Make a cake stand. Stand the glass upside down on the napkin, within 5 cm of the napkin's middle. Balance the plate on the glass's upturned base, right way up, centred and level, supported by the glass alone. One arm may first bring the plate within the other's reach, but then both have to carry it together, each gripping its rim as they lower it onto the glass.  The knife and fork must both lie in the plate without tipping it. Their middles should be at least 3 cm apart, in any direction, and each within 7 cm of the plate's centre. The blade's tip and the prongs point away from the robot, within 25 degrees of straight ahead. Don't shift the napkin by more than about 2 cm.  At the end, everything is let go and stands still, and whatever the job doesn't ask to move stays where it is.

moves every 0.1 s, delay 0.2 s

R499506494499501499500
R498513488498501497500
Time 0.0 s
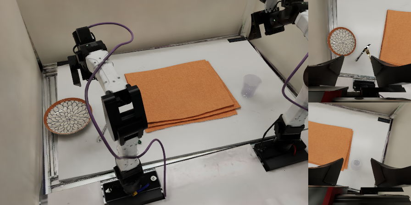C547 R616668502465565567590502544087 L448682442477578558594502534087

R496527474496503494483
R494531463496505491483
R494533455497507489474
R495534456499509488485
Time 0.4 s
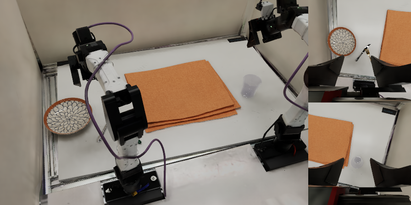C547 R614677496468573561590502544077 L448682442477578558594502534087

R497538460499511488476
R499542463499512488486
R501540476500511491487
R502538487502511493495
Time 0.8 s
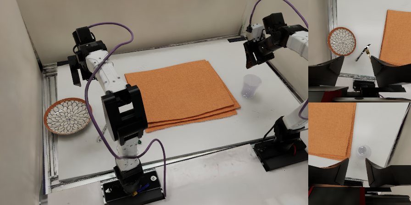C547 R611692478479581554590495543048 L448682442477578558594502534087

R503526502505509496500
R502517510507508499500
R501503515509506501500
R499496514508504501500
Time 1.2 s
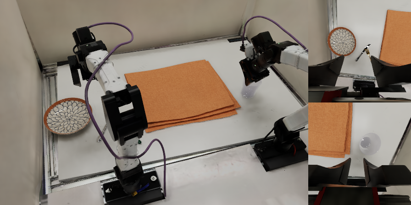C547 R611707470490586550592489539039 L448682442477578558594502534087

R499493512507503501500
R499493510506502501500
R499494508505502501500
R499494507504502501500
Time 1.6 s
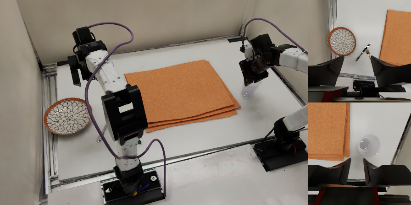C547 R611708471490584553592488536039 L448682442477578558594502534087

R500495505503502501500
R500496504
R500497502
R500498501
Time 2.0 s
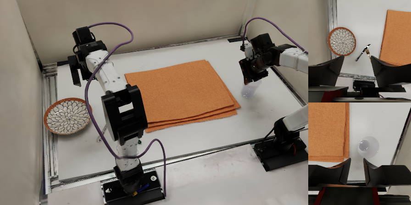C547 R611708473491583555593487535039 L448682442477578558594502534087

R500498501
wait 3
R501506503
R501514505
R500526513
R499538518
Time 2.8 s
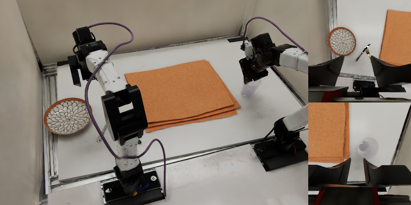C547 R611707474491582557593487534039 L448682442477578558594502534087

R499539521
R499534520
R497518516
R495507512502498500500
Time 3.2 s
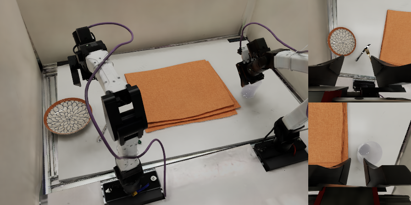C547 R610717477492583556594487533039 L448682442477578558594502534087

R496504507
R498504504
R499505502499498499461
R499505501498498499461
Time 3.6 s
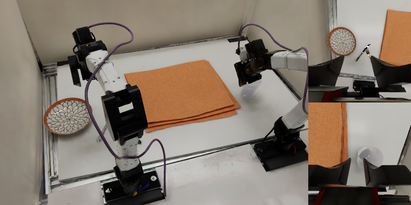C547 R610718481491581558594487532039 L448682442477578558594502534087

R499505501498498499476
R499506500498498499500
R499506500498498499500
R499505500498498499500
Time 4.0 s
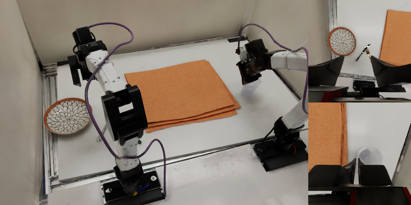C547 R610718481491581558594487532005 L448682442477578558594502534087

R499498499 L508501502502502497500
R499491498 L516501505504503494500
R495477497496499504496 L535503511508507487500
R492463498494500507496 L551501516513510481500
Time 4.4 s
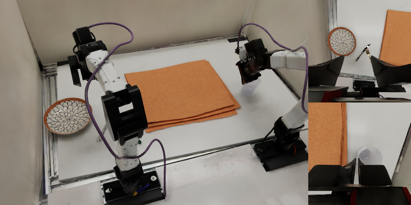C547 R609718482491581558593486533005 L448682442478578558594501534087

R479456502491501518496 L566498522519512475500
R470458504487503526496 L572492526523513472500
R462469502480505535496 L575489529525514470500
R456476498475505540496 L576487531526514469500
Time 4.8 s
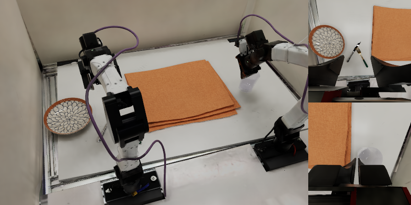C547 R605709484484582555593494535005 L461687444496577564595484525087

R450475496473505544496 L576486532526515468500
R446470496474505546496 L576484532526515468500
R444464497474505548496 L575480533527515468500
R444460499475505549496 L575477532528515468500
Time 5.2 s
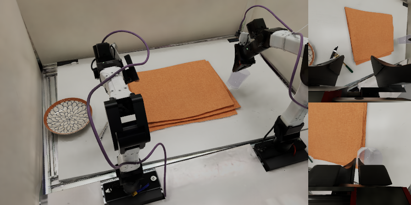C547 R594704487460583539591531527005 L483690450525562574589454509087

R444457501475505550496 L575475532528515467500
R444453505476505551496 L573475532528515467500
R443449509478505551496 L572476531528515467500
R444447510478504552496 L570473528528514468500
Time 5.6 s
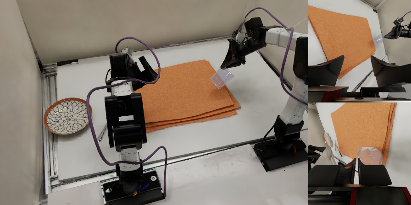C547 R580700488432569524572569508005 L505692457549537579571431488087

R447450506478502551496 L563470527527512472500
R449452503478501549496 L557469525526510475500
R459454501483499541496 L541470519522506482500
R469454500488498534496 L523466517518502488500
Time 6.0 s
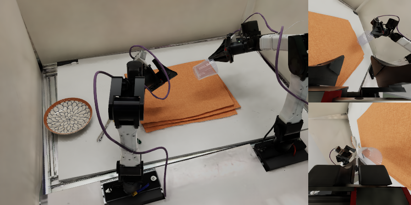C547 R565693493411539521537592485005 L525696465565512575549418470087

R483457498495497524496 L508458515517499492500
R493464495499497516496 L501461514515498495500
R498473493500497510496 L500474509510498496500
R500482491500496506496 L500482506507499497500
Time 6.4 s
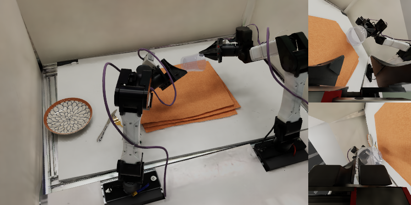C547 R555687495403516520510595472005 L534694468570497572538417460087

R501488491499496504496 L500484506506499498500
R501491491499497503496 L500486506506499498500
R501492492500497502496 L500488506505499499500
R501494494 L500491504504499499500
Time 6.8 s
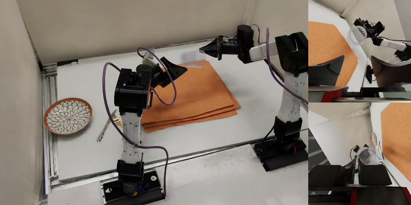C547 R555683495402511519505596472005 L534691469570493572537418457087

R500493497 L500496502
R500493498
R500494499
R500494500
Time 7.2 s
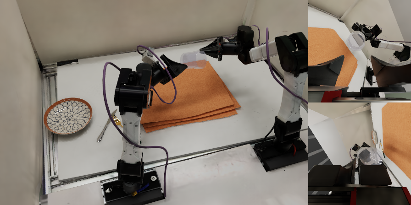C547 R555683493402510517504595470005 L534688470569489572536419453087

R500495500
R500496500
R500498500
hold
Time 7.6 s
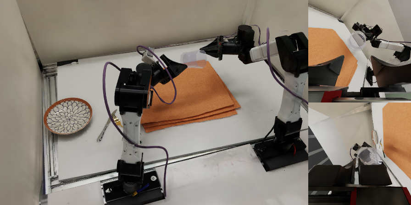C547 R555682493402509517504596471005 L534688470569489572536419453087

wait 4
L504501505
L508502510
L516501519
L522501524
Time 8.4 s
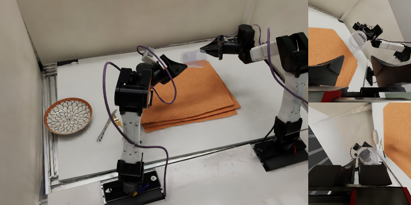C547 R555681493402509517504596472005 L534688471568489572536419453087

L526500527
L525500527497499501500
L519501523497498501500
L514503520497498501500
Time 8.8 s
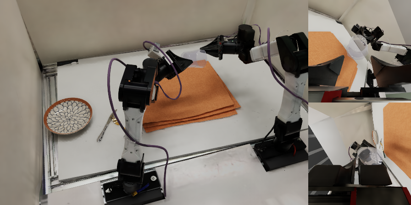C547 R555681493402509517504596472005 L541687478569488571535420452087

L507504512497498501500
L503504507497499502500
L500502502
hold
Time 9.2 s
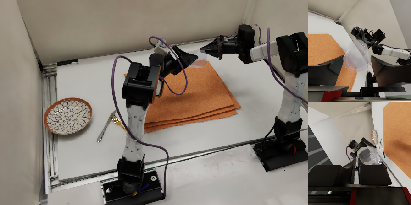C547 R555681493402509517504596472005 L546686483569489571535419453087

L500497501
L500495500
L500494500501499501460
L500494500502499501460
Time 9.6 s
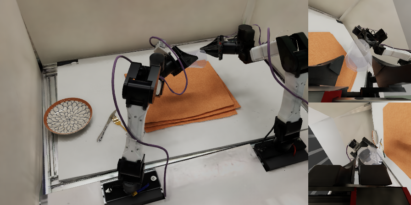C547 R555682493402509517504596472005 L546688484569491572536418456087

L499494500502499501468
L499496500501499501476
L498496500501499501476
L499496500501499501476
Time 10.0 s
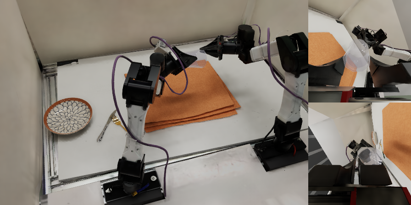C547 R555682493402510518504596472005 L547687484569490572535418455069

L499496500
L499497500
L499497500
L499497500
L499497500
L499497501
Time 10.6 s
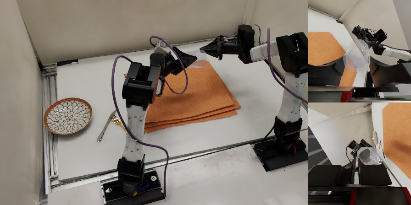C547 R555682493402510518504596472005 L547687483569491572536418456069

L499498501
hold
hold
hold
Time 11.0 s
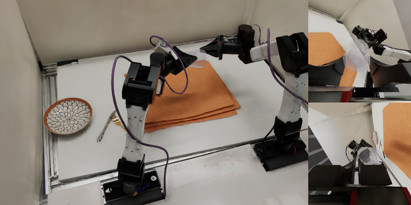C547 R555682493402509517504596472005 L547687483569491572536418455069

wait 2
R500500500500500500530
R500500500500500500530
R500500500500500500526
R500501502 L502499497499503498490
R500501503 L503498496499503498490
R500501503 L503499495499504498490
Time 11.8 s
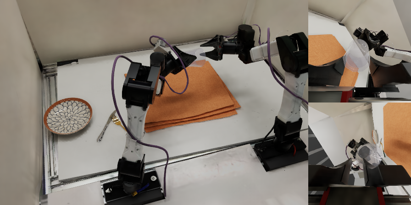C547 R555681492402509516504596471034 L546687485567491574539420455069

R500501503 L503499496499503498490
R506501503 L501498495499503498490
R513501504 L498498495
R526502504 L492497494
R538503503 L487496494500501500490
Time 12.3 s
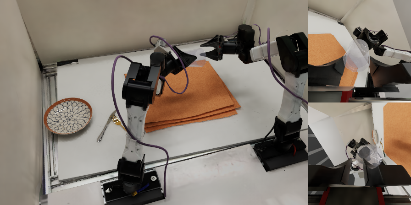C547 R555681492402509516504596471034 L546687484568491573538419455069

R547503496502499492500 L484500494498500507490
R548506488502496484500 L483502495496499513490
R543506476503493473500 L486510495492499524490
R540503469505490466500 L490521496488500533490
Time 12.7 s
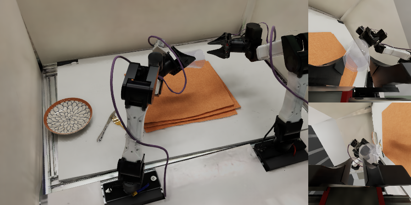C547 R565680495402511519505596474034 L544687483569493572538418456069

R542509462504489460500 L491531499484500540490
R548514456503489454500 L491537500482499543490
R548516456502490455500 L489544496480499545490
R547514455501490458500 L489548491479499547490
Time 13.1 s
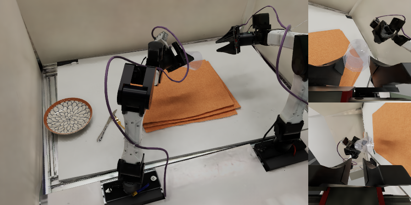C547 R572677493406528517525595484034 L542687484567516573558428462069

R539512459499491467500 L486549489478499547490
R528513465496493478500 L483553490477498548490
R518515475494495488500 L480562489475498549490
R512514484494498493500 L476565486474497550490
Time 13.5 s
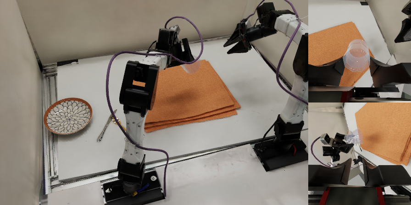C547 R582677487418555515555583493034 L543691485554547570582451470069

R509510491495499496500 L475563484475497546490
R507507494496499497500 L474557483478498542490
R505506495496500498500 L475554483483498532490
R503504497497500499500 L477552484487499523490
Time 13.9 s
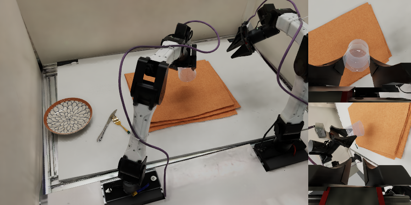C547 R584679483422561512561579493034 L542703486529575560596481478069

R501502499 L479545487491499516490
L483539491493499511490
L487536492494499508490
R499501502 L490533495495500506490
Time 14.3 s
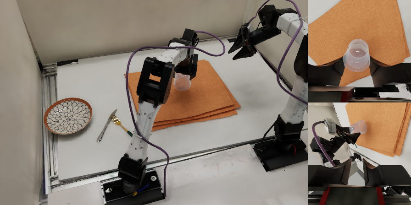C547 R586680481423563510562578491034 L540713483514584553598497479069

R499501502 L491530495496500506490
R499501502 L492527496496500506490
R499501502 L492524496496500505490
R499501502 L492522496496500505490
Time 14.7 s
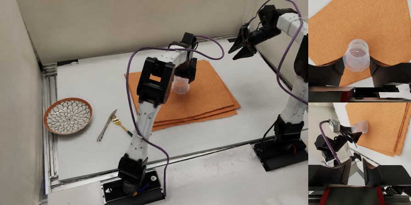C547 R586680481423563510562578491034 L539717482512585552598498479069

R499501502 L492522495495500505490
L492522494495500506490
L491522494495500506490
L492520494495500505490
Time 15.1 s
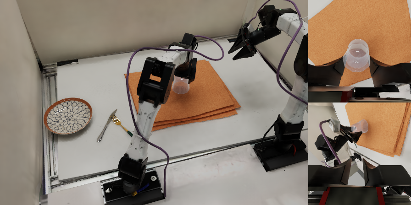C547 R586680481423563510562578491034 L539718483512584552598498480069

L494513494496500504490
L496505496
L497501497
L497501497
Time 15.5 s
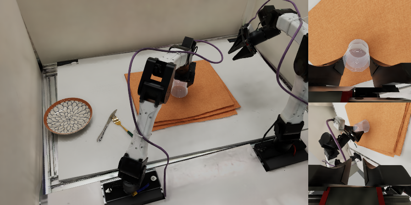C547 R586681481423563510562578490034 L538722482510586550598501479069

L497501497
L497501497
L497501497
L497501497
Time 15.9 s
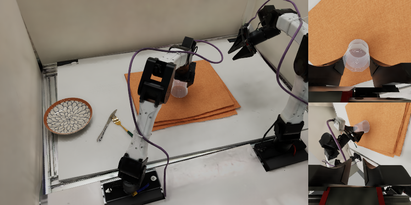C547 R586680482423563510562578491034 L538722482509586550598501479069

L497501497
L497501497
L497501497
L498501497
L498501497
L499501498
L500501498
hold
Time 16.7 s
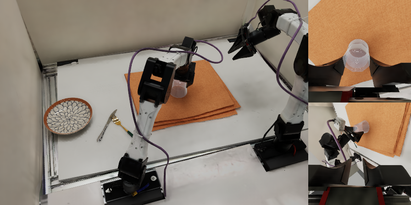C547 R586680482423563510562578491034 L537722482508587549598502480069

hold
L501501500500500499519
L501501500500500499519
L501501500500500499518
L504499504502500497500
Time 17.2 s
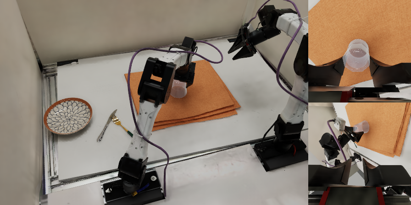C547 R586680482423563510562578491034 L536723481507587548598503479077

L505498506503500497500
L505498506503500497500
L505497507503500497500
L505489505503500497500
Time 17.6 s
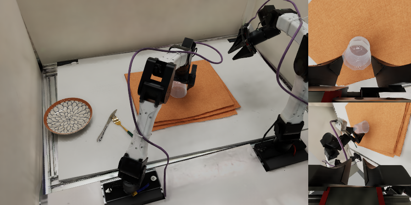C547 R586680482423563510562578491034 L535723480506589546598504479086

L504482501502500497500
L501466496
L500450492502499497500
L487444484504491494500
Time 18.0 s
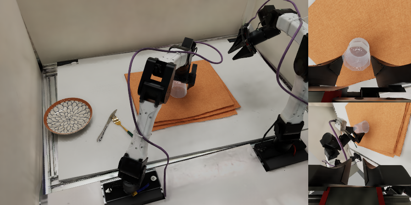C547 R586680482423563510562578491034 L536723480507588547598504479086

L476442478508484490500
L456452468511472484492
L442466466513463480492
L436478470516457478489
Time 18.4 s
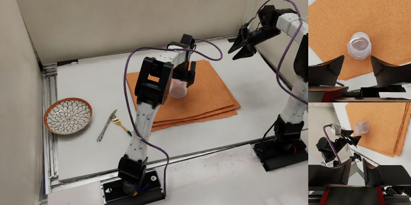C547 R586680482423563510562578491034 L532715474506588547599501485086

L438483475518455477495
L441484478519454477491
L442483479520454477494
L440482479520454477491
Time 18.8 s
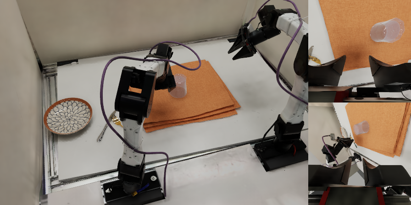C547 R586680482423563510562578491034 L511713458500584555596485524074

L438483477520454477495
L437485475519454478491
L437487473518455478494
L438490472517456478491
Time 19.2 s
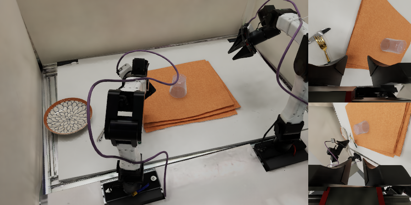C547 R586680482423563510562578491034 L491712447488576564571462559064

L439492470517457478495
L441494469516458477492
L442494468516459477495
L442495467516460477491
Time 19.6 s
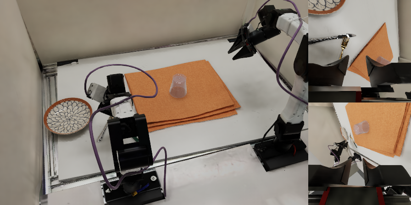C547 R586680482423563510562578491034 L470712436470571564529443577054

L443496466516461478494
L446500468515464479491
L450502471514467480494
L464511484512477485500
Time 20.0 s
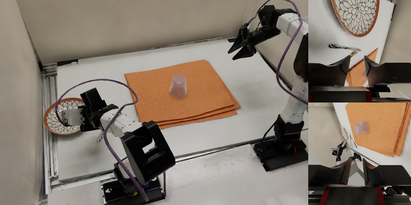C547 R586680482423563510562578491034 L448712423455570556481432571044

L476521494510485489500
L490521505508494494500
L494516509507498498500
L493501509506499501500
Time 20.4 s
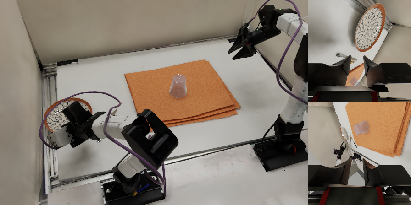C547 R586680482423563510562578491034 L436718415453574548453433557040

L492494508506499502500
L494492506505499502500
L496493505504499501500
L497495504503499500500
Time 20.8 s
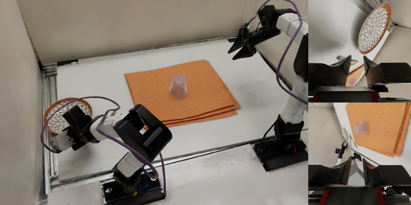C547 R586680482423563510562578491034 L436722416453573550452432555040

L498496503
L498496502
L499497502
L499497501
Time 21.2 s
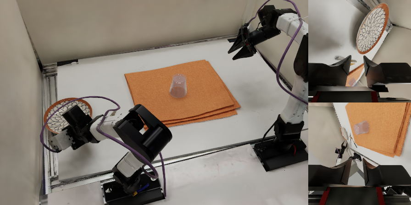C547 R586680482423563510562578491034 L435721417452572551452431553040

L499498501
L499498501
L499498501
L499498501
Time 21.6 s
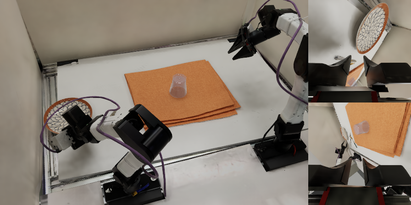C547 R586680482423563510562578491034 L435721417453572551451430553040

L499498501
L499498501
L499498501
L499498501
L499498501
L499498501
L499498501
L499498501
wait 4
L496501504
L492502508
L486507513
L483512517
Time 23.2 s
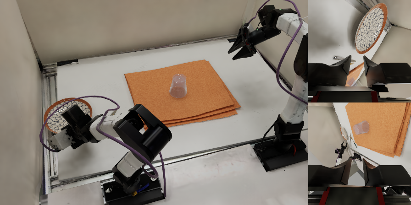C547 R586680482423563510562578491034 L434720417453572551451430552040

L482516519
L482517520502500503500
L483512517503500504500
L483508515503499505500
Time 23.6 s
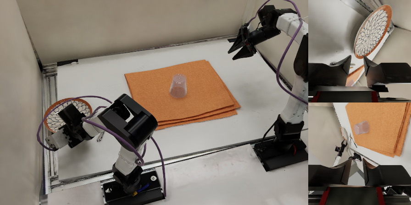C547 R586680482423563510562578491034 L431726421455574550449433554040

L488503509503499505500
L494501504502499505500
L499502499501499503490
L502505496500499502490
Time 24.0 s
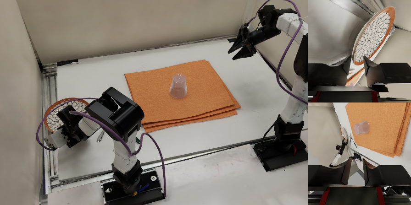C547 R586680482423563510562578491034 L427730425454573551450431553040

L505508494500499501489
L506509494
L505507495500500501471
L504506496500500500474
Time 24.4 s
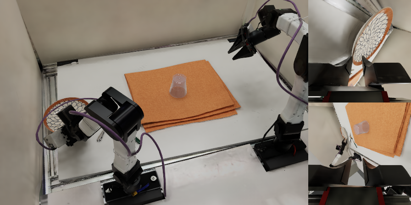C547 R586680482423563510562578491034 L427730425453571552451430552028

L503505496500500501484
L503504497
L503504498
L503503498
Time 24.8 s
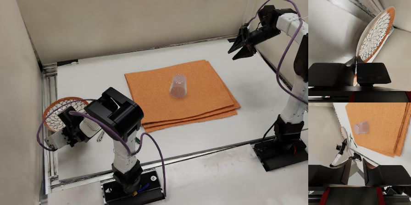C547 R586680482423563510562578491034 L427731425453571552451430552005

R498500499 L502496498
R495501499500499499505 L501488498
R489501498500499499505 L501471497
R485502497500499499500 L501454497
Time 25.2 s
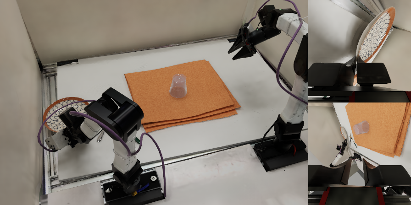C547 R586680482423563510562578491035 L428731424452571552452429552005

R479503497500498498500 L500436500
R477505498501498497500 L496421506503502503496
R477506499501499496500 L498420515505508505496
R478508501501500496500 L504427519506514505496
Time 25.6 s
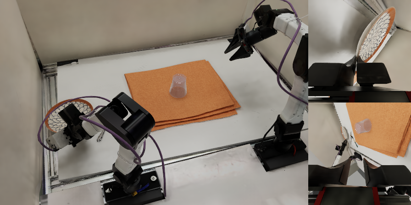C547 R581680480422562507562578491039 L431725421456576547448435555005

R478509502501500495500 L519446525506524504496
R478510503501500495500 L532461529505532502496
R478511503501500494500 L541467535506538502496
R478511505502501494500 L542467540508541502496
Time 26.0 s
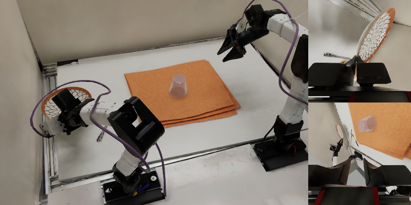C547 R573680477422563504562578494039 L432711423459576551454435560005

R478509505503501495500 L539465542510542503496
R477508506503501495500 L538465542511543503496
R477508506503501495500 L539464541512543502496
R476508507503501495500 L542464541512544501496
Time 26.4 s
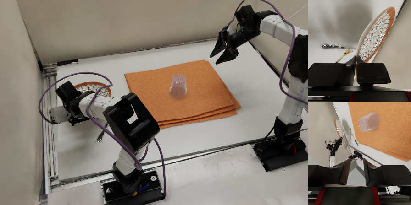C547 R566682475424565500565576495039 L445710431481578559475438574005

R477509506503501495500 L544465540512544500496
R477509506503501495500 L547466538512544498496
R477509506503500495505 L548466535512544497496
R476508506503500495505 L549467533511543496496
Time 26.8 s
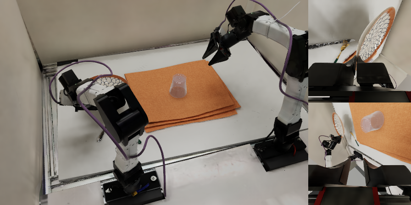C547 R558683474425566498566575496039 L455708440504578562505438578005

R476508505503501495500 L550467531511543494496
R477509504503501495500 L552467529510543493496
R477509504503501495500 L554467527509543491496
R476508506504501496500 L555468524508543490496
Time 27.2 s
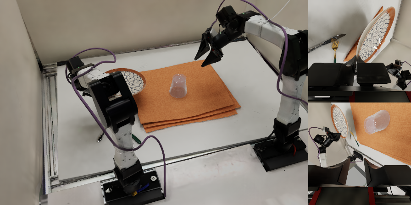C547 R550684473427568496568573498043 L465706450526578557534438570005

R477508507504501496500 L554468520506541489496
R479508506504501496500 L552468515505538488496
R484507507504502496500 L544469507504530487496
R488507507504502496500 L538469500503524486496
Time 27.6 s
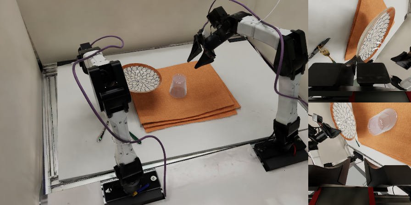C547 R543685472428569494570572500043 L476705461544578543559438552005

R493506508503503497500 L530469493502515486496
R496506508503503497500 L523469492502509486496
R499506508503503497500 L520469492502505486496
R499506508503502497500 L519469494503504486496
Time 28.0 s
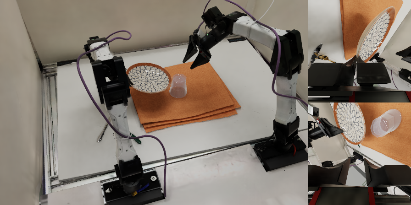C547 R539685471429570493570571501043 L483705463552579533569438538005

R499506507503502498500 L519469496503503486496
R499506507503502498500 L518469496503503486496
R500506505503502498500 L518470497503503486496
R500505504502501498500 L517475497503502487496
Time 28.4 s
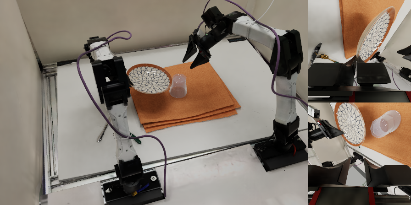C547 R539685472429571494571571501043 L483704462553579531569438537005

R500504502 L515481496502502488496
R500503500 L512486497502501490496
L509489498502501493496
L506491500502501495496
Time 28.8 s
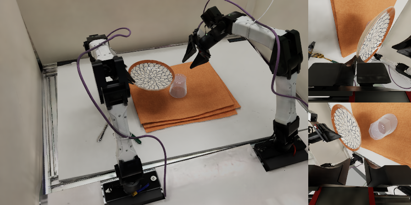C547 R539687473431572497572569501043 L486700462559575531566433536005

L503493500502500497496
L501495500
L500497500
L499498500
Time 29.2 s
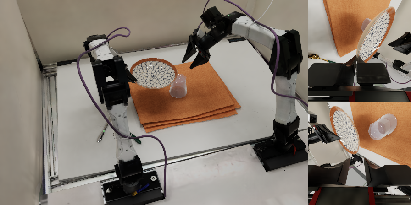C547 R539687473431572497572569501043 L488698462563571531562430535005

hold
hold
L499503500
L499504501
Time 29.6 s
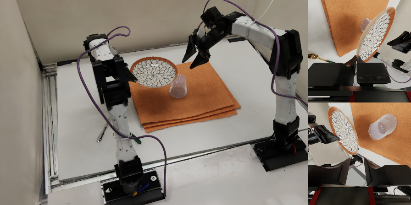C547 R539687473431572497572569501043 L488696462563570532562429534005

L499504500
L499503500
L499503500
hold
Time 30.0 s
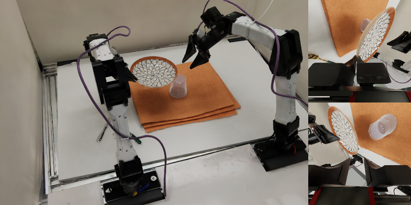C547 R539687473431572497572569501043 L488697462563570532562429533005

hold
R497506500500500502500
R494512500499500504500
R486520499499500504500
R479523498499500504500
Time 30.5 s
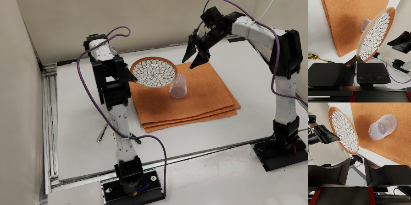C547 R539688474431572497572569502043 L488697462563570532562429533005

R472522499500500504500
R470525500500500503500
R475523502
R480519503
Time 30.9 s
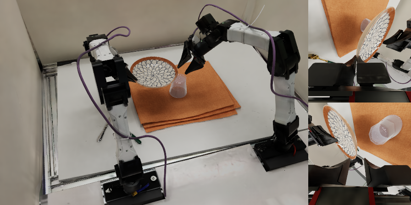C547 R533694472429570496570571502043 L488697462563570532562429533005

R489511504
R494505504
R498503504501503500490
R499503503500502500490
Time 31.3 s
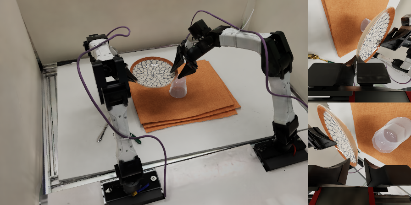C547 R527699472428569494569572502043 L488697462563570532562429533005

R500504502500502499489
R500504501
R501504501500502499467
R501504502500502499469
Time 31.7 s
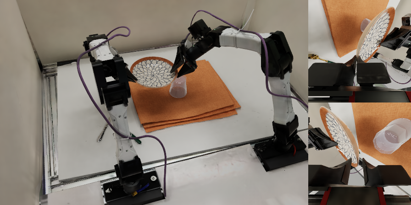C547 R527699472427568495568573502032 L488697462563570532562429533005

R501504502500502499482
R500502502
R500502501
R500502501
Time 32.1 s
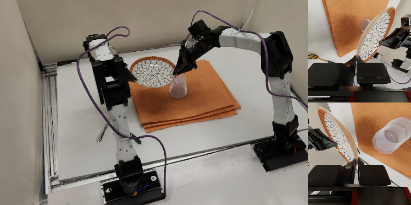C547 R527699472428569495569572500004 L487697462563570533562429534005

R506502504 L507501502
R513502506 L513502504
R528502511501500498496 L528503509
R541501513 L541503515499500498496
R553499517501499497496 L553503519499500497496
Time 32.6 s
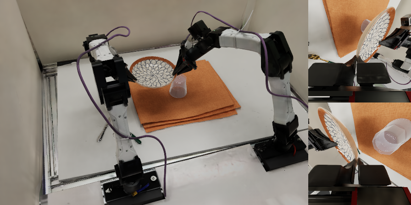C547 R527700473427569496569573500004 L488697462562571533562429533005

R559496518502499497496 L559502520500500496496
R557498515503498497496 L557506519500499496496
R554501513504498498496 L554510517500499496496
R545507510504498499497 L545515514500500497496
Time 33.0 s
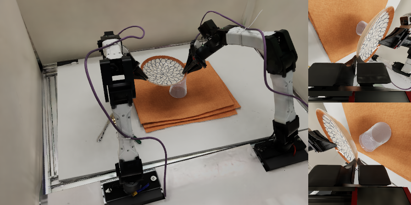C547 R540703478429570495570571498004 L501699468563571533562429533005

R538510508504499499497 L537518512
R527508506504499499497 L526517510
R518505505505499499497 L518515508
R511499505506499500497 L511508508
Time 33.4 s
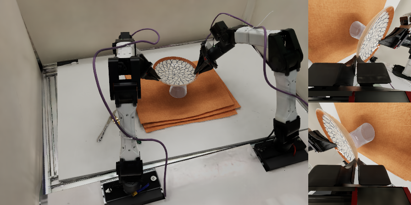C547 R552707481429570493571571497004 L513703471563571532562429535005

R507496505506498500497 L507505507
R506494505506498500497 L506503507
R506493505506499500497 L506502507
R506494505506498500497 L505502507
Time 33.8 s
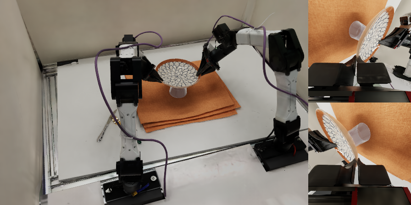C547 R554709481430571493571570497004 L515706471564570531561429535005

R506494504506498500497 L505502507
R505494504505498500497 L505502506
R504494502505498500497 L503502505
R502493501504498500497 L501501503
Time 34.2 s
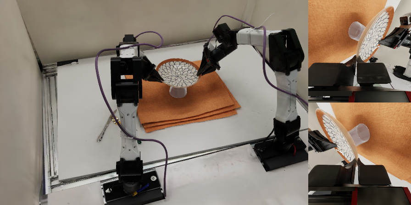C547 R555709482430571494571570497004 L516706472564570532561429534005

R500493499503499500496
R499494498
R498496498
R498498498 L500502498
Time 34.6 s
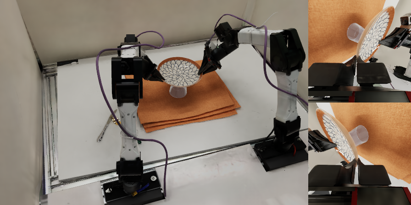C547 R556708483430572497572570500004 L517706473564569533561428532005

R498499498 L499502498
R499498498 L499502498
R499498499 L499501498
R499498499 L499501498
R499498499 L499501498
R499498499 L499501498
R499498499 L499501498
R499498499 L499501498
R499498499
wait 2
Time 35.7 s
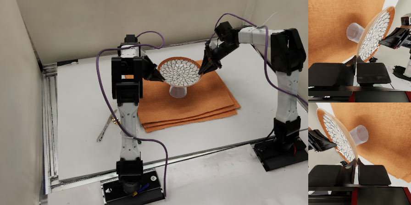C547 R557708483430572497572570500004 L517706473565569533560427533005

hold
R499501500 L499503499
R499504500 L499506499
R499506499 L499508499
R499508499 L499510499
R499510500 L499511500
R499511501 L499511501
R498511502 L498511502
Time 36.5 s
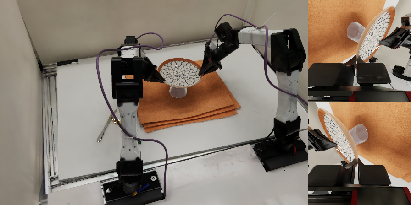C547 R557709482431572496572569500004 L518707472566568532559427534005

R498513502 L498512503
R500500500500500500496 L500500500500500500496
hold
hold
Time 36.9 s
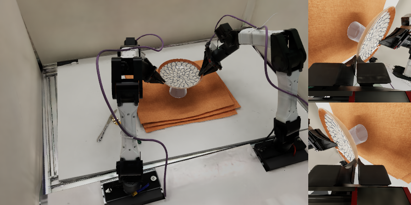C547 R557709482430572496572570501004 L518708472566568532559426534005

hold
R500501500500500500531 L500501500500500500531
R500501500500500500531 L500500501500500500531
R499501500499501500526 L499501501501500501526
L496505502501500504500
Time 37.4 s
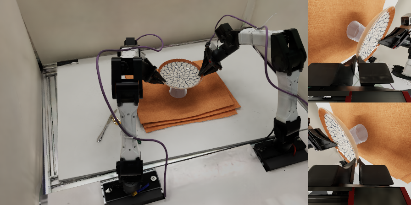C547 R557709482430572496572570502020 L518708471568566531557425534021

L495506503502499505500
R500500501498502500500 L495506503502499505500
L495506503501499505500
R504496501 L491501500501500505500
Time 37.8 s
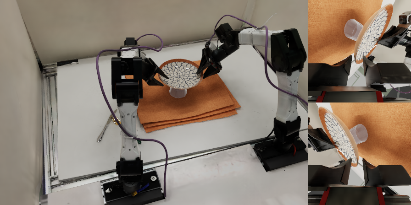C547 R557709482430572496571570503034 L519707471570565531555424535035

R508492500 L488495498501500504500
R517482500 L479484492501500503500
R526473500 L470473488502499502500
R535465501500502500510 L462475478504495510500
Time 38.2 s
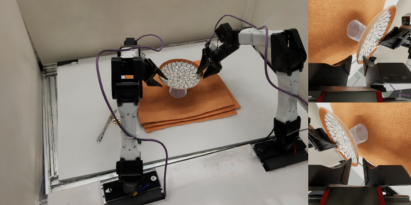C547 R557709482430571496571570502034 L517708471567567530558426535035

R539463500500503499510 L459477467506492518500
R540465496499505499525 L459492453508488529500
R538468494498506498518 L458508444508484538500
R538470494497507498531 L453523444508480544500
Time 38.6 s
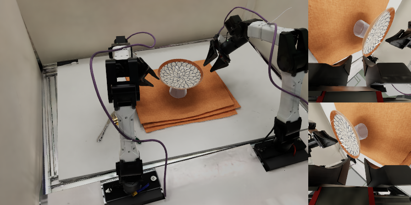C547 R566698484429571500571571500046 L507703465559573536562431537035

R537470495497508498519 L449528451509477547500
R531476496497507499520 L447528456511475549500
R525483495497505499508 L444527458512474549500
R516492494497502499505 L443525459512473548500
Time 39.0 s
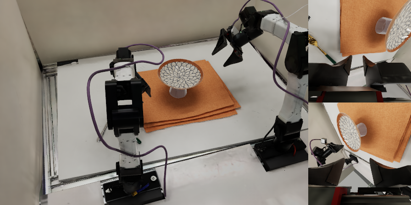C547 R576688485430571506571571494080 L497708443521586546578457545035

R509499495497500499500 L442523462513472547500
R506502496 L451527474511476537500
R505501497 L460531484510480528500
R505501498 L471526497508485518500
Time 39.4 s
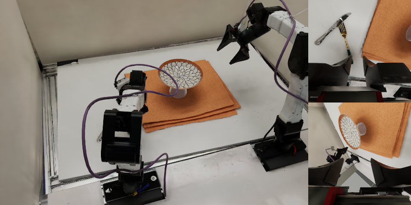C547 R580684484430571508571570491086 L486719426476582552582488556035

R504501499 L480521505508489511500
R504501499 L488509509507493507500
R503502500 L491503508507495505500
R501502500 L493499505505496504500
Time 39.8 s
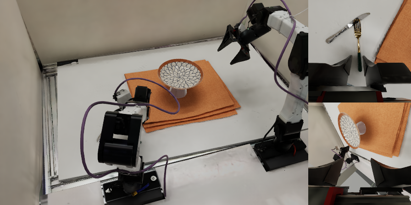C547 R580684484430571507571570491086 L479728422457575550577500564035

R500502500 L494501502504496504500
L494502500502496503500
L494502499502497503500
L494502499501497503500
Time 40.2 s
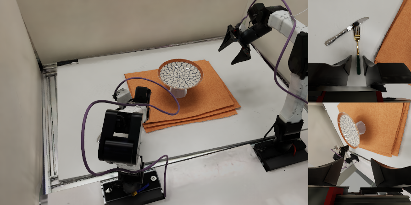C547 R581684483430572507571570491086 L479728424456572553576499565035

L496502499
L498501500
hold
hold
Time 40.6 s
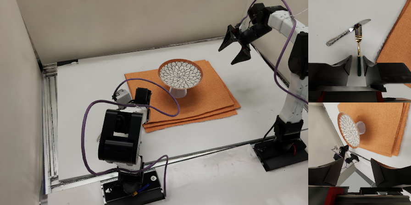C547 R581684483430572507571570491086 L477728424453570553574500567035

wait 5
L502502498
L505503497
L506504496
L507505495499499499500
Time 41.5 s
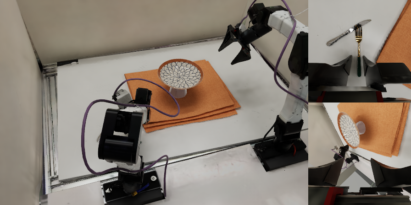C547 R581684483430572507571570491086 L477728424452570553574500567035

L504504495
L503505494
L503506493
L502506493
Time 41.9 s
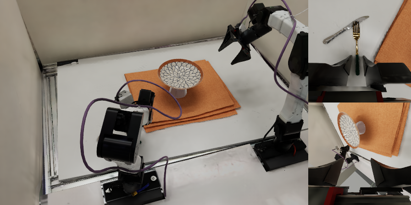C547 R581684483430572507571570491086 L480730424453571554574498567035

L500507495
L498508496
L497508497
L498507499
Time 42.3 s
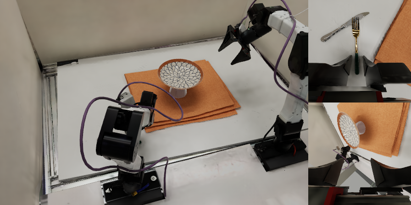C547 R581684483431572507571570491086 L481731423453571553574499567035

L499506502
L499505503
L499506503
L499506503
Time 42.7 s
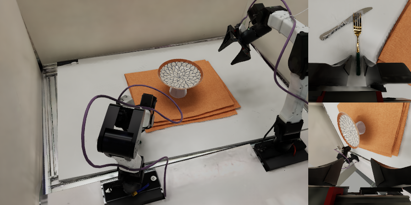C547 R581684483431572507571570491086 L481734421453572551574501567035

L499507500
L499510498
L500513495
L500500500500500500500
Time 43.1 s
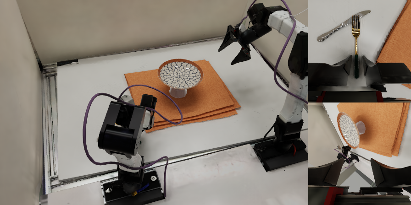C547 R581684483431572507571570491086 L481735424452569554573498568035

L500500500500500500500
L501499498
L501500498
L500501498
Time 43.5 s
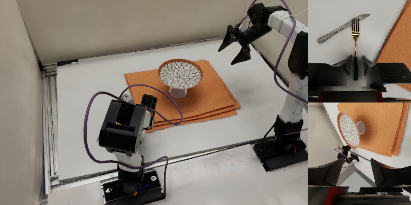C547 R581684483431572507571570491086 L480735425450567555573498569035

L500503498
L500503498499500499465
L501502498499500499465
L501502498499501499478
L502503498498501499492
L501503498498501499492
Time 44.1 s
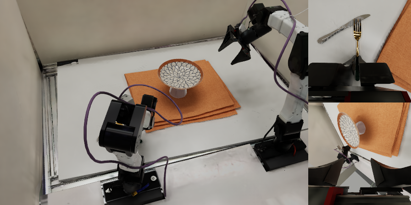C547 R581684484430572507571570491086 L480735425450567555573498569009

L502503498498501499492
L501495497
L501487497
L500468498498503499492
L500448501498504499492
L507428513497512498492
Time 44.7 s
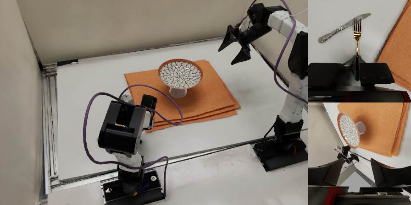C547 R581684484430572507571570491086 L480734424450568554573499569009

L512419518494520497492
L520421518488531497492
L526425516483539497492
L534437520483539498492
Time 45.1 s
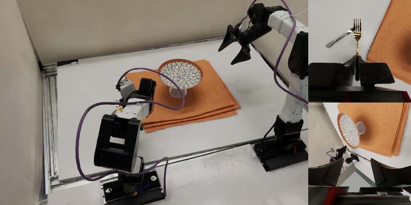C547 R581684484430572507571570491086 L483714429459569560579495561009

L540450524484537498492
L547475528487527499492
L553490533491518499492
L558499539496511499492
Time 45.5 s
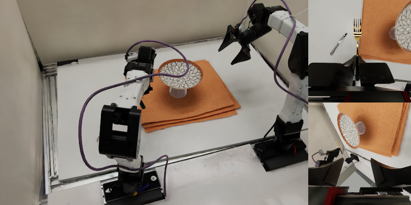C547 R581684484430572507571570491086 L492694439481577560594498533009

L557499546499505499492
L554496551503500498492
L552493555505497499492
L549492553506496499492
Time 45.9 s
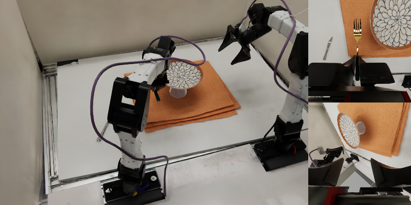C547 R581684484430572507571570491086 L510698450490584554598501518009

L547492551505496499492
L535493539504496500492
L524490530504496500492
L509488516504496501492
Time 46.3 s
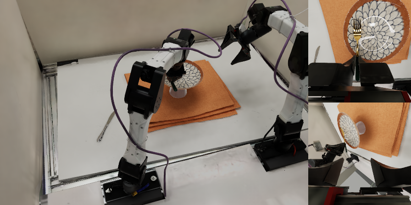C547 R581684484430572507571570491086 L527700467491583555598499517009

L502484509504497500492
L497484505504497500492
L497484505504498500492
L498483506505498500492
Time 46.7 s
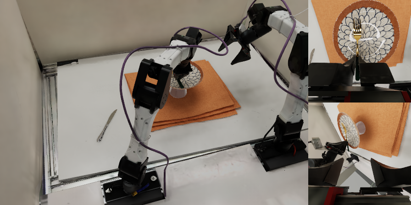C547 R581684484430572507571570491086 L532702471490583554598500518009

L498483507505498500492
L498484506505498500492
L499488504504498500492
L498494502
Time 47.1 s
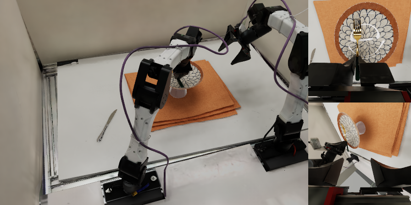C547 R581684484430572507571570491086 L532700471489583555598500519009

L499496500
L500496500
L501496500
L501496500
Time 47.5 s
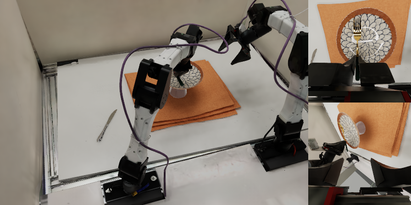C547 R581684484430572507571570491086 L532699472488581557598500521009

L501496500
L501497500
L501497500
L501497499
L500497499
L500497499
L500498500
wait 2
L501502500
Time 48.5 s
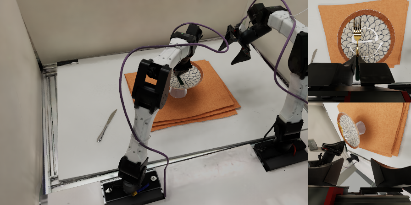C547 R581684484430572507571570491086 L532697472488581558598499521009

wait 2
L500506500
L500509501
L500517502
L501525503
L501528502
L501525503
L501517504
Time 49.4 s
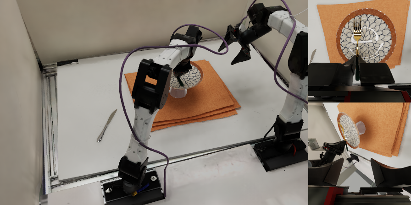C547 R581684484430572507571570491086 L532700472488581558598499521009

L501513503
L500512502
L500513500
L499513500498500501518
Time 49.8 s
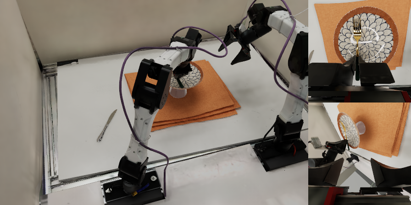C547 R581684484430572507571570491086 L532702473489580558598498521009

L499513499498500501518
L499512499498500501516
L499510499
L499508500
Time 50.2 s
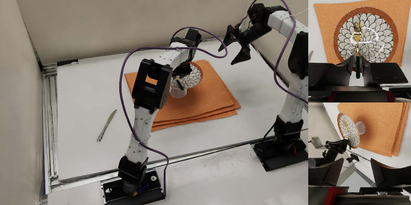C547 R581684484430572507571570491086 L532703473489580559598498521025

L500505500
L500506500
L499497498
L499489495
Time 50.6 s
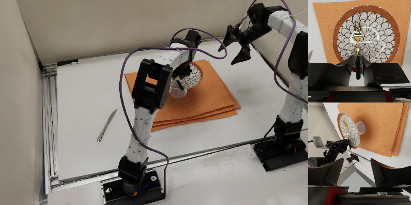C547 R581684484430572507571570491086 L532704473489580558598499521026

L487478489
L476467483
L452464477
L430463471
L416473464502503499500
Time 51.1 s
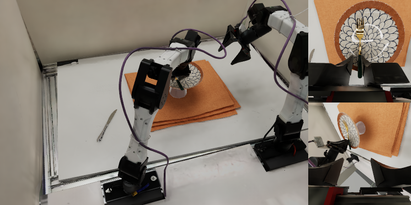C547 R581684484430572507571570491086 L529703471487582556598501521026

L418482467504506498500
L429500467505515498500
L437512467507522498500
L442520466509527498506
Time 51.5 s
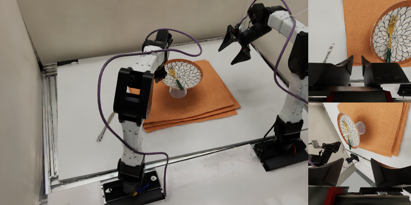C547 R581684484430572507571570491086 L502698459485582555597501525026

L445520468512531497506
L447518472515533498507
L448518474516535498500
L451520476516536499505
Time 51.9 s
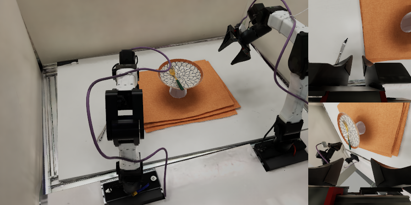C547 R581684484430572507571570491086 L478709442495582557599498512032

L454521477516537499500
L471525486515533500500
L486532493512529500500
L504528501510523499500
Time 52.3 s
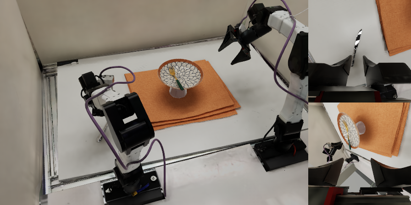C547 R581684484430572507571570491086 L457718430508578562600496493037

L508519507510517499500
L505505510510510500500
L504497510509507500500
L504494509507505499500
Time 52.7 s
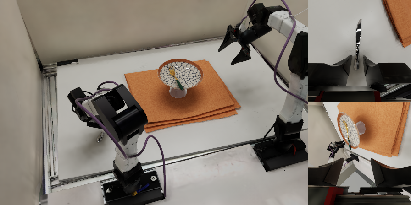C547 R581684484430572507571570491086 L455730427519576562597496475037

L505494507506504497500
L507495505505504496500
L507496504504504496500
L507497502503503496500
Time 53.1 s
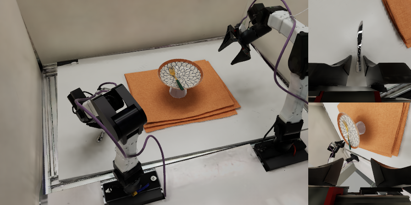C547 R581684484430572507571570491086 L455730428519574565596499473037

L505498501502502497500
L503498500
hold
hold
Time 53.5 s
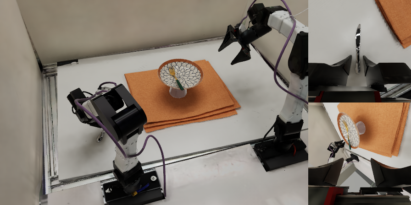C547 R581684484430572507571570491086 L456729429522571567596498471037

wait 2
L499503497
L498504494
L498504495
L499506493
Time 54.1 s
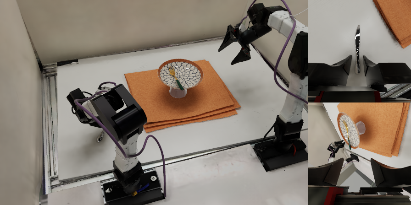C547 R581684484430572507571570491086 L456728429523570567595497470037

L500507493499501500500
L500508492
L500509494
L501510496
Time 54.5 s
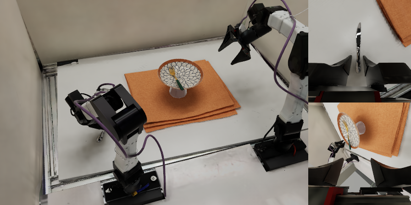C547 R581684484430572507571570491086 L455729428522571567596498471037

L501510497
L500510499
L498509501
L498508502
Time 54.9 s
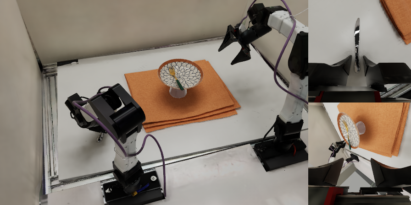C547 R581684484430572507571570491086 L456732426524572566595496470037

L498508503
L498508503
L498508503
L500500500500500500500
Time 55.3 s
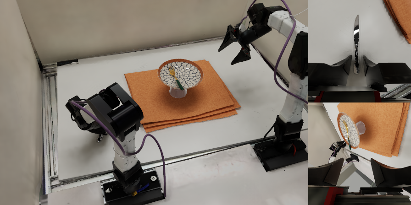C547 R581684484430572507571570491086 L456735426524571566595496470037

L500500500500500500500
hold
hold
L500502499499500500496
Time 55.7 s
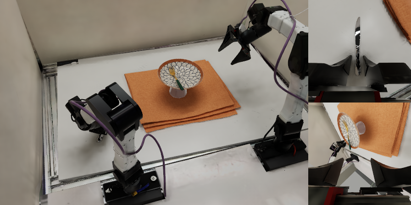C547 R581684484430572507571570491086 L455735427524570567595497470037

L501503499499500500495
L501503499499500500464
L501503499499500500467
L500503499499500500480
L500503499499500500489
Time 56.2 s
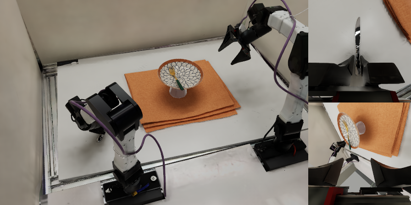C547 R581684484430572507571570491086 L455735427524570567595497469016

L500503499499500500489
L501503499499499500489
L501495500
L501487501
L505469505
L508451509499498500490
L521437519499493501490
L533432525499489502490
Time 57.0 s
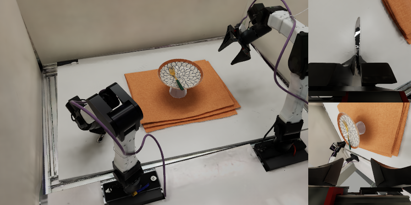C547 R581684484430572507571570491086 L457733426525571566595495469012

L552440527496483501490
L559448527494477500490
L560451529493471500490
L557450531494466501490
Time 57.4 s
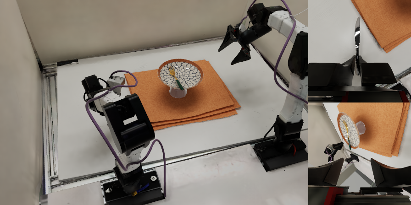C547 R581684484430572507571570491086 L471716434523572565595497470012

L553447533496464502490
L552449533496463502490
L551454531496463502490
L552457529497465503490
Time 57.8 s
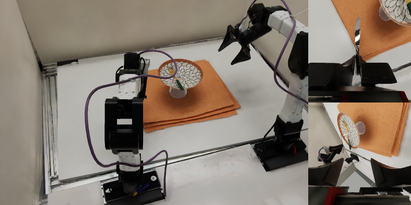C547 R581684484430572507571570491086 L495704444513578561599496485012

L551468528499470503490
L552477527501475503490
L551490525502480503490
L552496526503485503490
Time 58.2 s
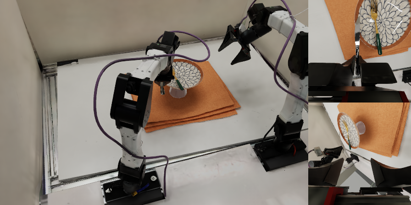C547 R581684484430572507571570491086 L518695455499582557600497506012

L552497528505488502490
L551495529506490502490
L540491524507491501490
L528487519507492501490
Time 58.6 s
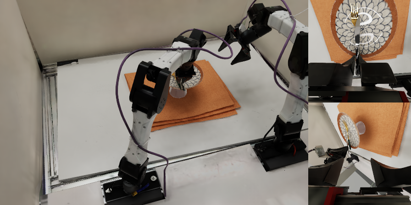C547 R581684484430572507571570491086 L537699463493585553599499514012

L510484510507493502490
L498480508507493502490
L494480507507494502490
L495480507507495502490
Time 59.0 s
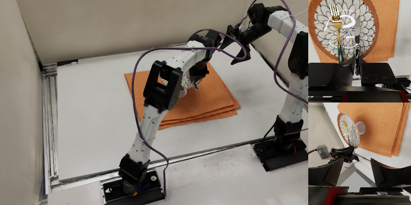C547 R581684484430572507571570491086 L549701467492585553599499516012

L496480508508495501490
L496481508508496501490
L496484507507496501490
L498486505506498501490
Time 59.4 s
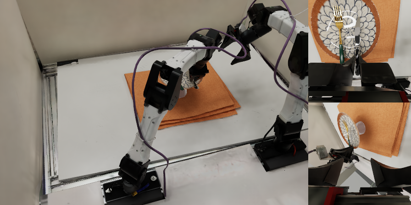C547 R581684484430572507571570491086 L548700467490584553598500518012

L499488503504499500490
L499491501
L500493500
L501494500
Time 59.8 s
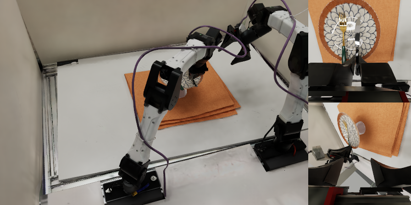C547 R581684484430572507571570491086 L547698469487582556598501521012

L501495499
L500496499
L500497498
L500497498
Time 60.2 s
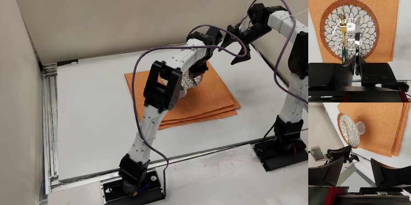C547 R581684484430572507571570491086 L547697469487581557598500521012

L500498498
L500500499
L500502499
L500504499
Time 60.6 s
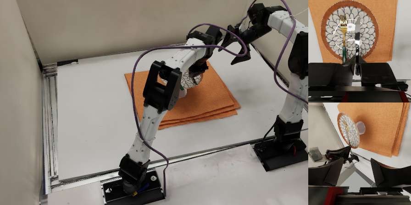C547 R581684484430572507571570491086 L547696469488581558598499521012

L501504499
L501504499
L501504499
L500504499
L500504499
L501507498
L501511498
L501518497
L502522497
L504517499
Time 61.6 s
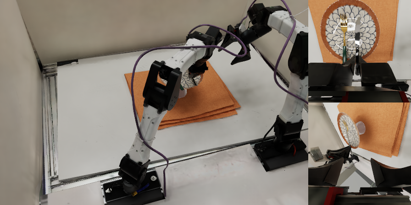C547 R581684484430572507571570491086 L546698468487582556598501521012

L505510501504500498490
L506500504505500497490
L505500503504500497490
L504500503503499498490
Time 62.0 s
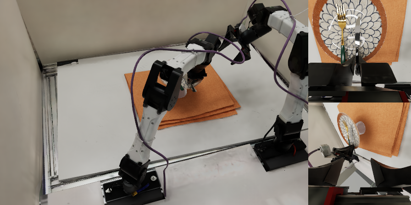C547 R581684484430572507571570491086 L546704466486582555598502521012

L503500502
L502500502502499499516
L502500502501499499516
L501500501501499499514
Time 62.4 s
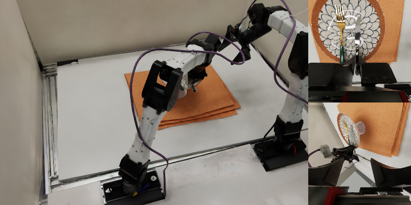C547 R581684484430572507571570491086 L547704467487582556598501520012

hold
hold
hold
hold
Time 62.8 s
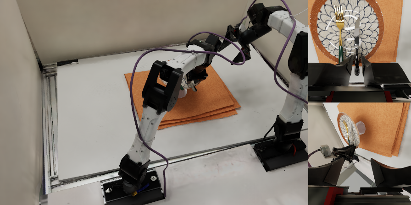C547 R581684484430572507571570491086 L547704467488581557598500521026

L499491499
L499484497
L496469488502501501510
L494455481503503501510
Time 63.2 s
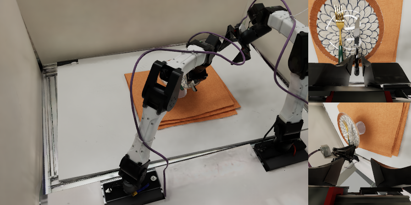C547 R581684484430572507571570491086 L547704467488581557598500521026

L487446468507507501540
L480444459509510502538
L477459460508510504540
L481472471507509504518
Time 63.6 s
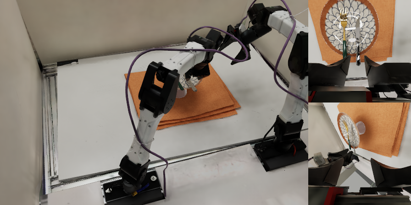C547 R581684484430572507571570491086 L546693461491579561598497518057

L491491490504506505511
L496507500501504506500
L500512505499502506500
L500512505499502505500
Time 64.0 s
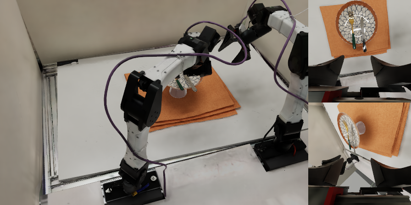C547 R581684484430572507571570491086 L541680450497573568599495511086

L501510505499501504500
L501510504498501504500
L501510504498501504500
L501509503498501503500
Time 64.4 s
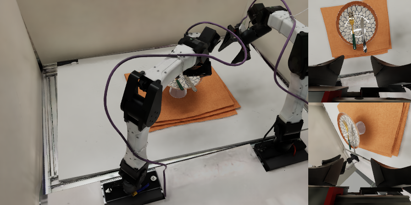C547 R581684484430572507571570491086 L540681450496573568599496510086

L501505502
hold
L500497500
L500497500
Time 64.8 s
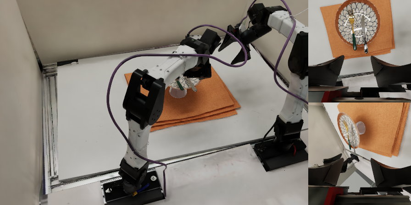C547 R581684484430572507571570491086 L541684451494574566600500509086

L500497500
L500497500
L500497500
L500497500
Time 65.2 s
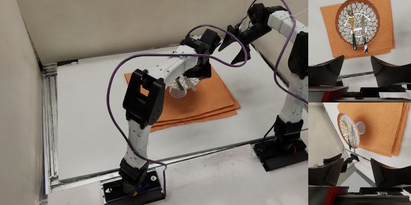C547 R581684484430572507571570491086 L541684451494574566600500509086

L500498500
L500498500
L500498500
L500498500
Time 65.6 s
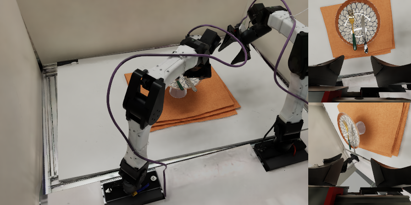C547 R581684484430572507571570491086 L541684451494574567600500509086

L500498500
L500498500
L500498500
L500498500
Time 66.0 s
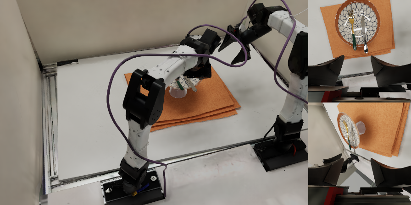C547 R581684484430572507571570491086 L541684451494574567600500509086

L500498500
done
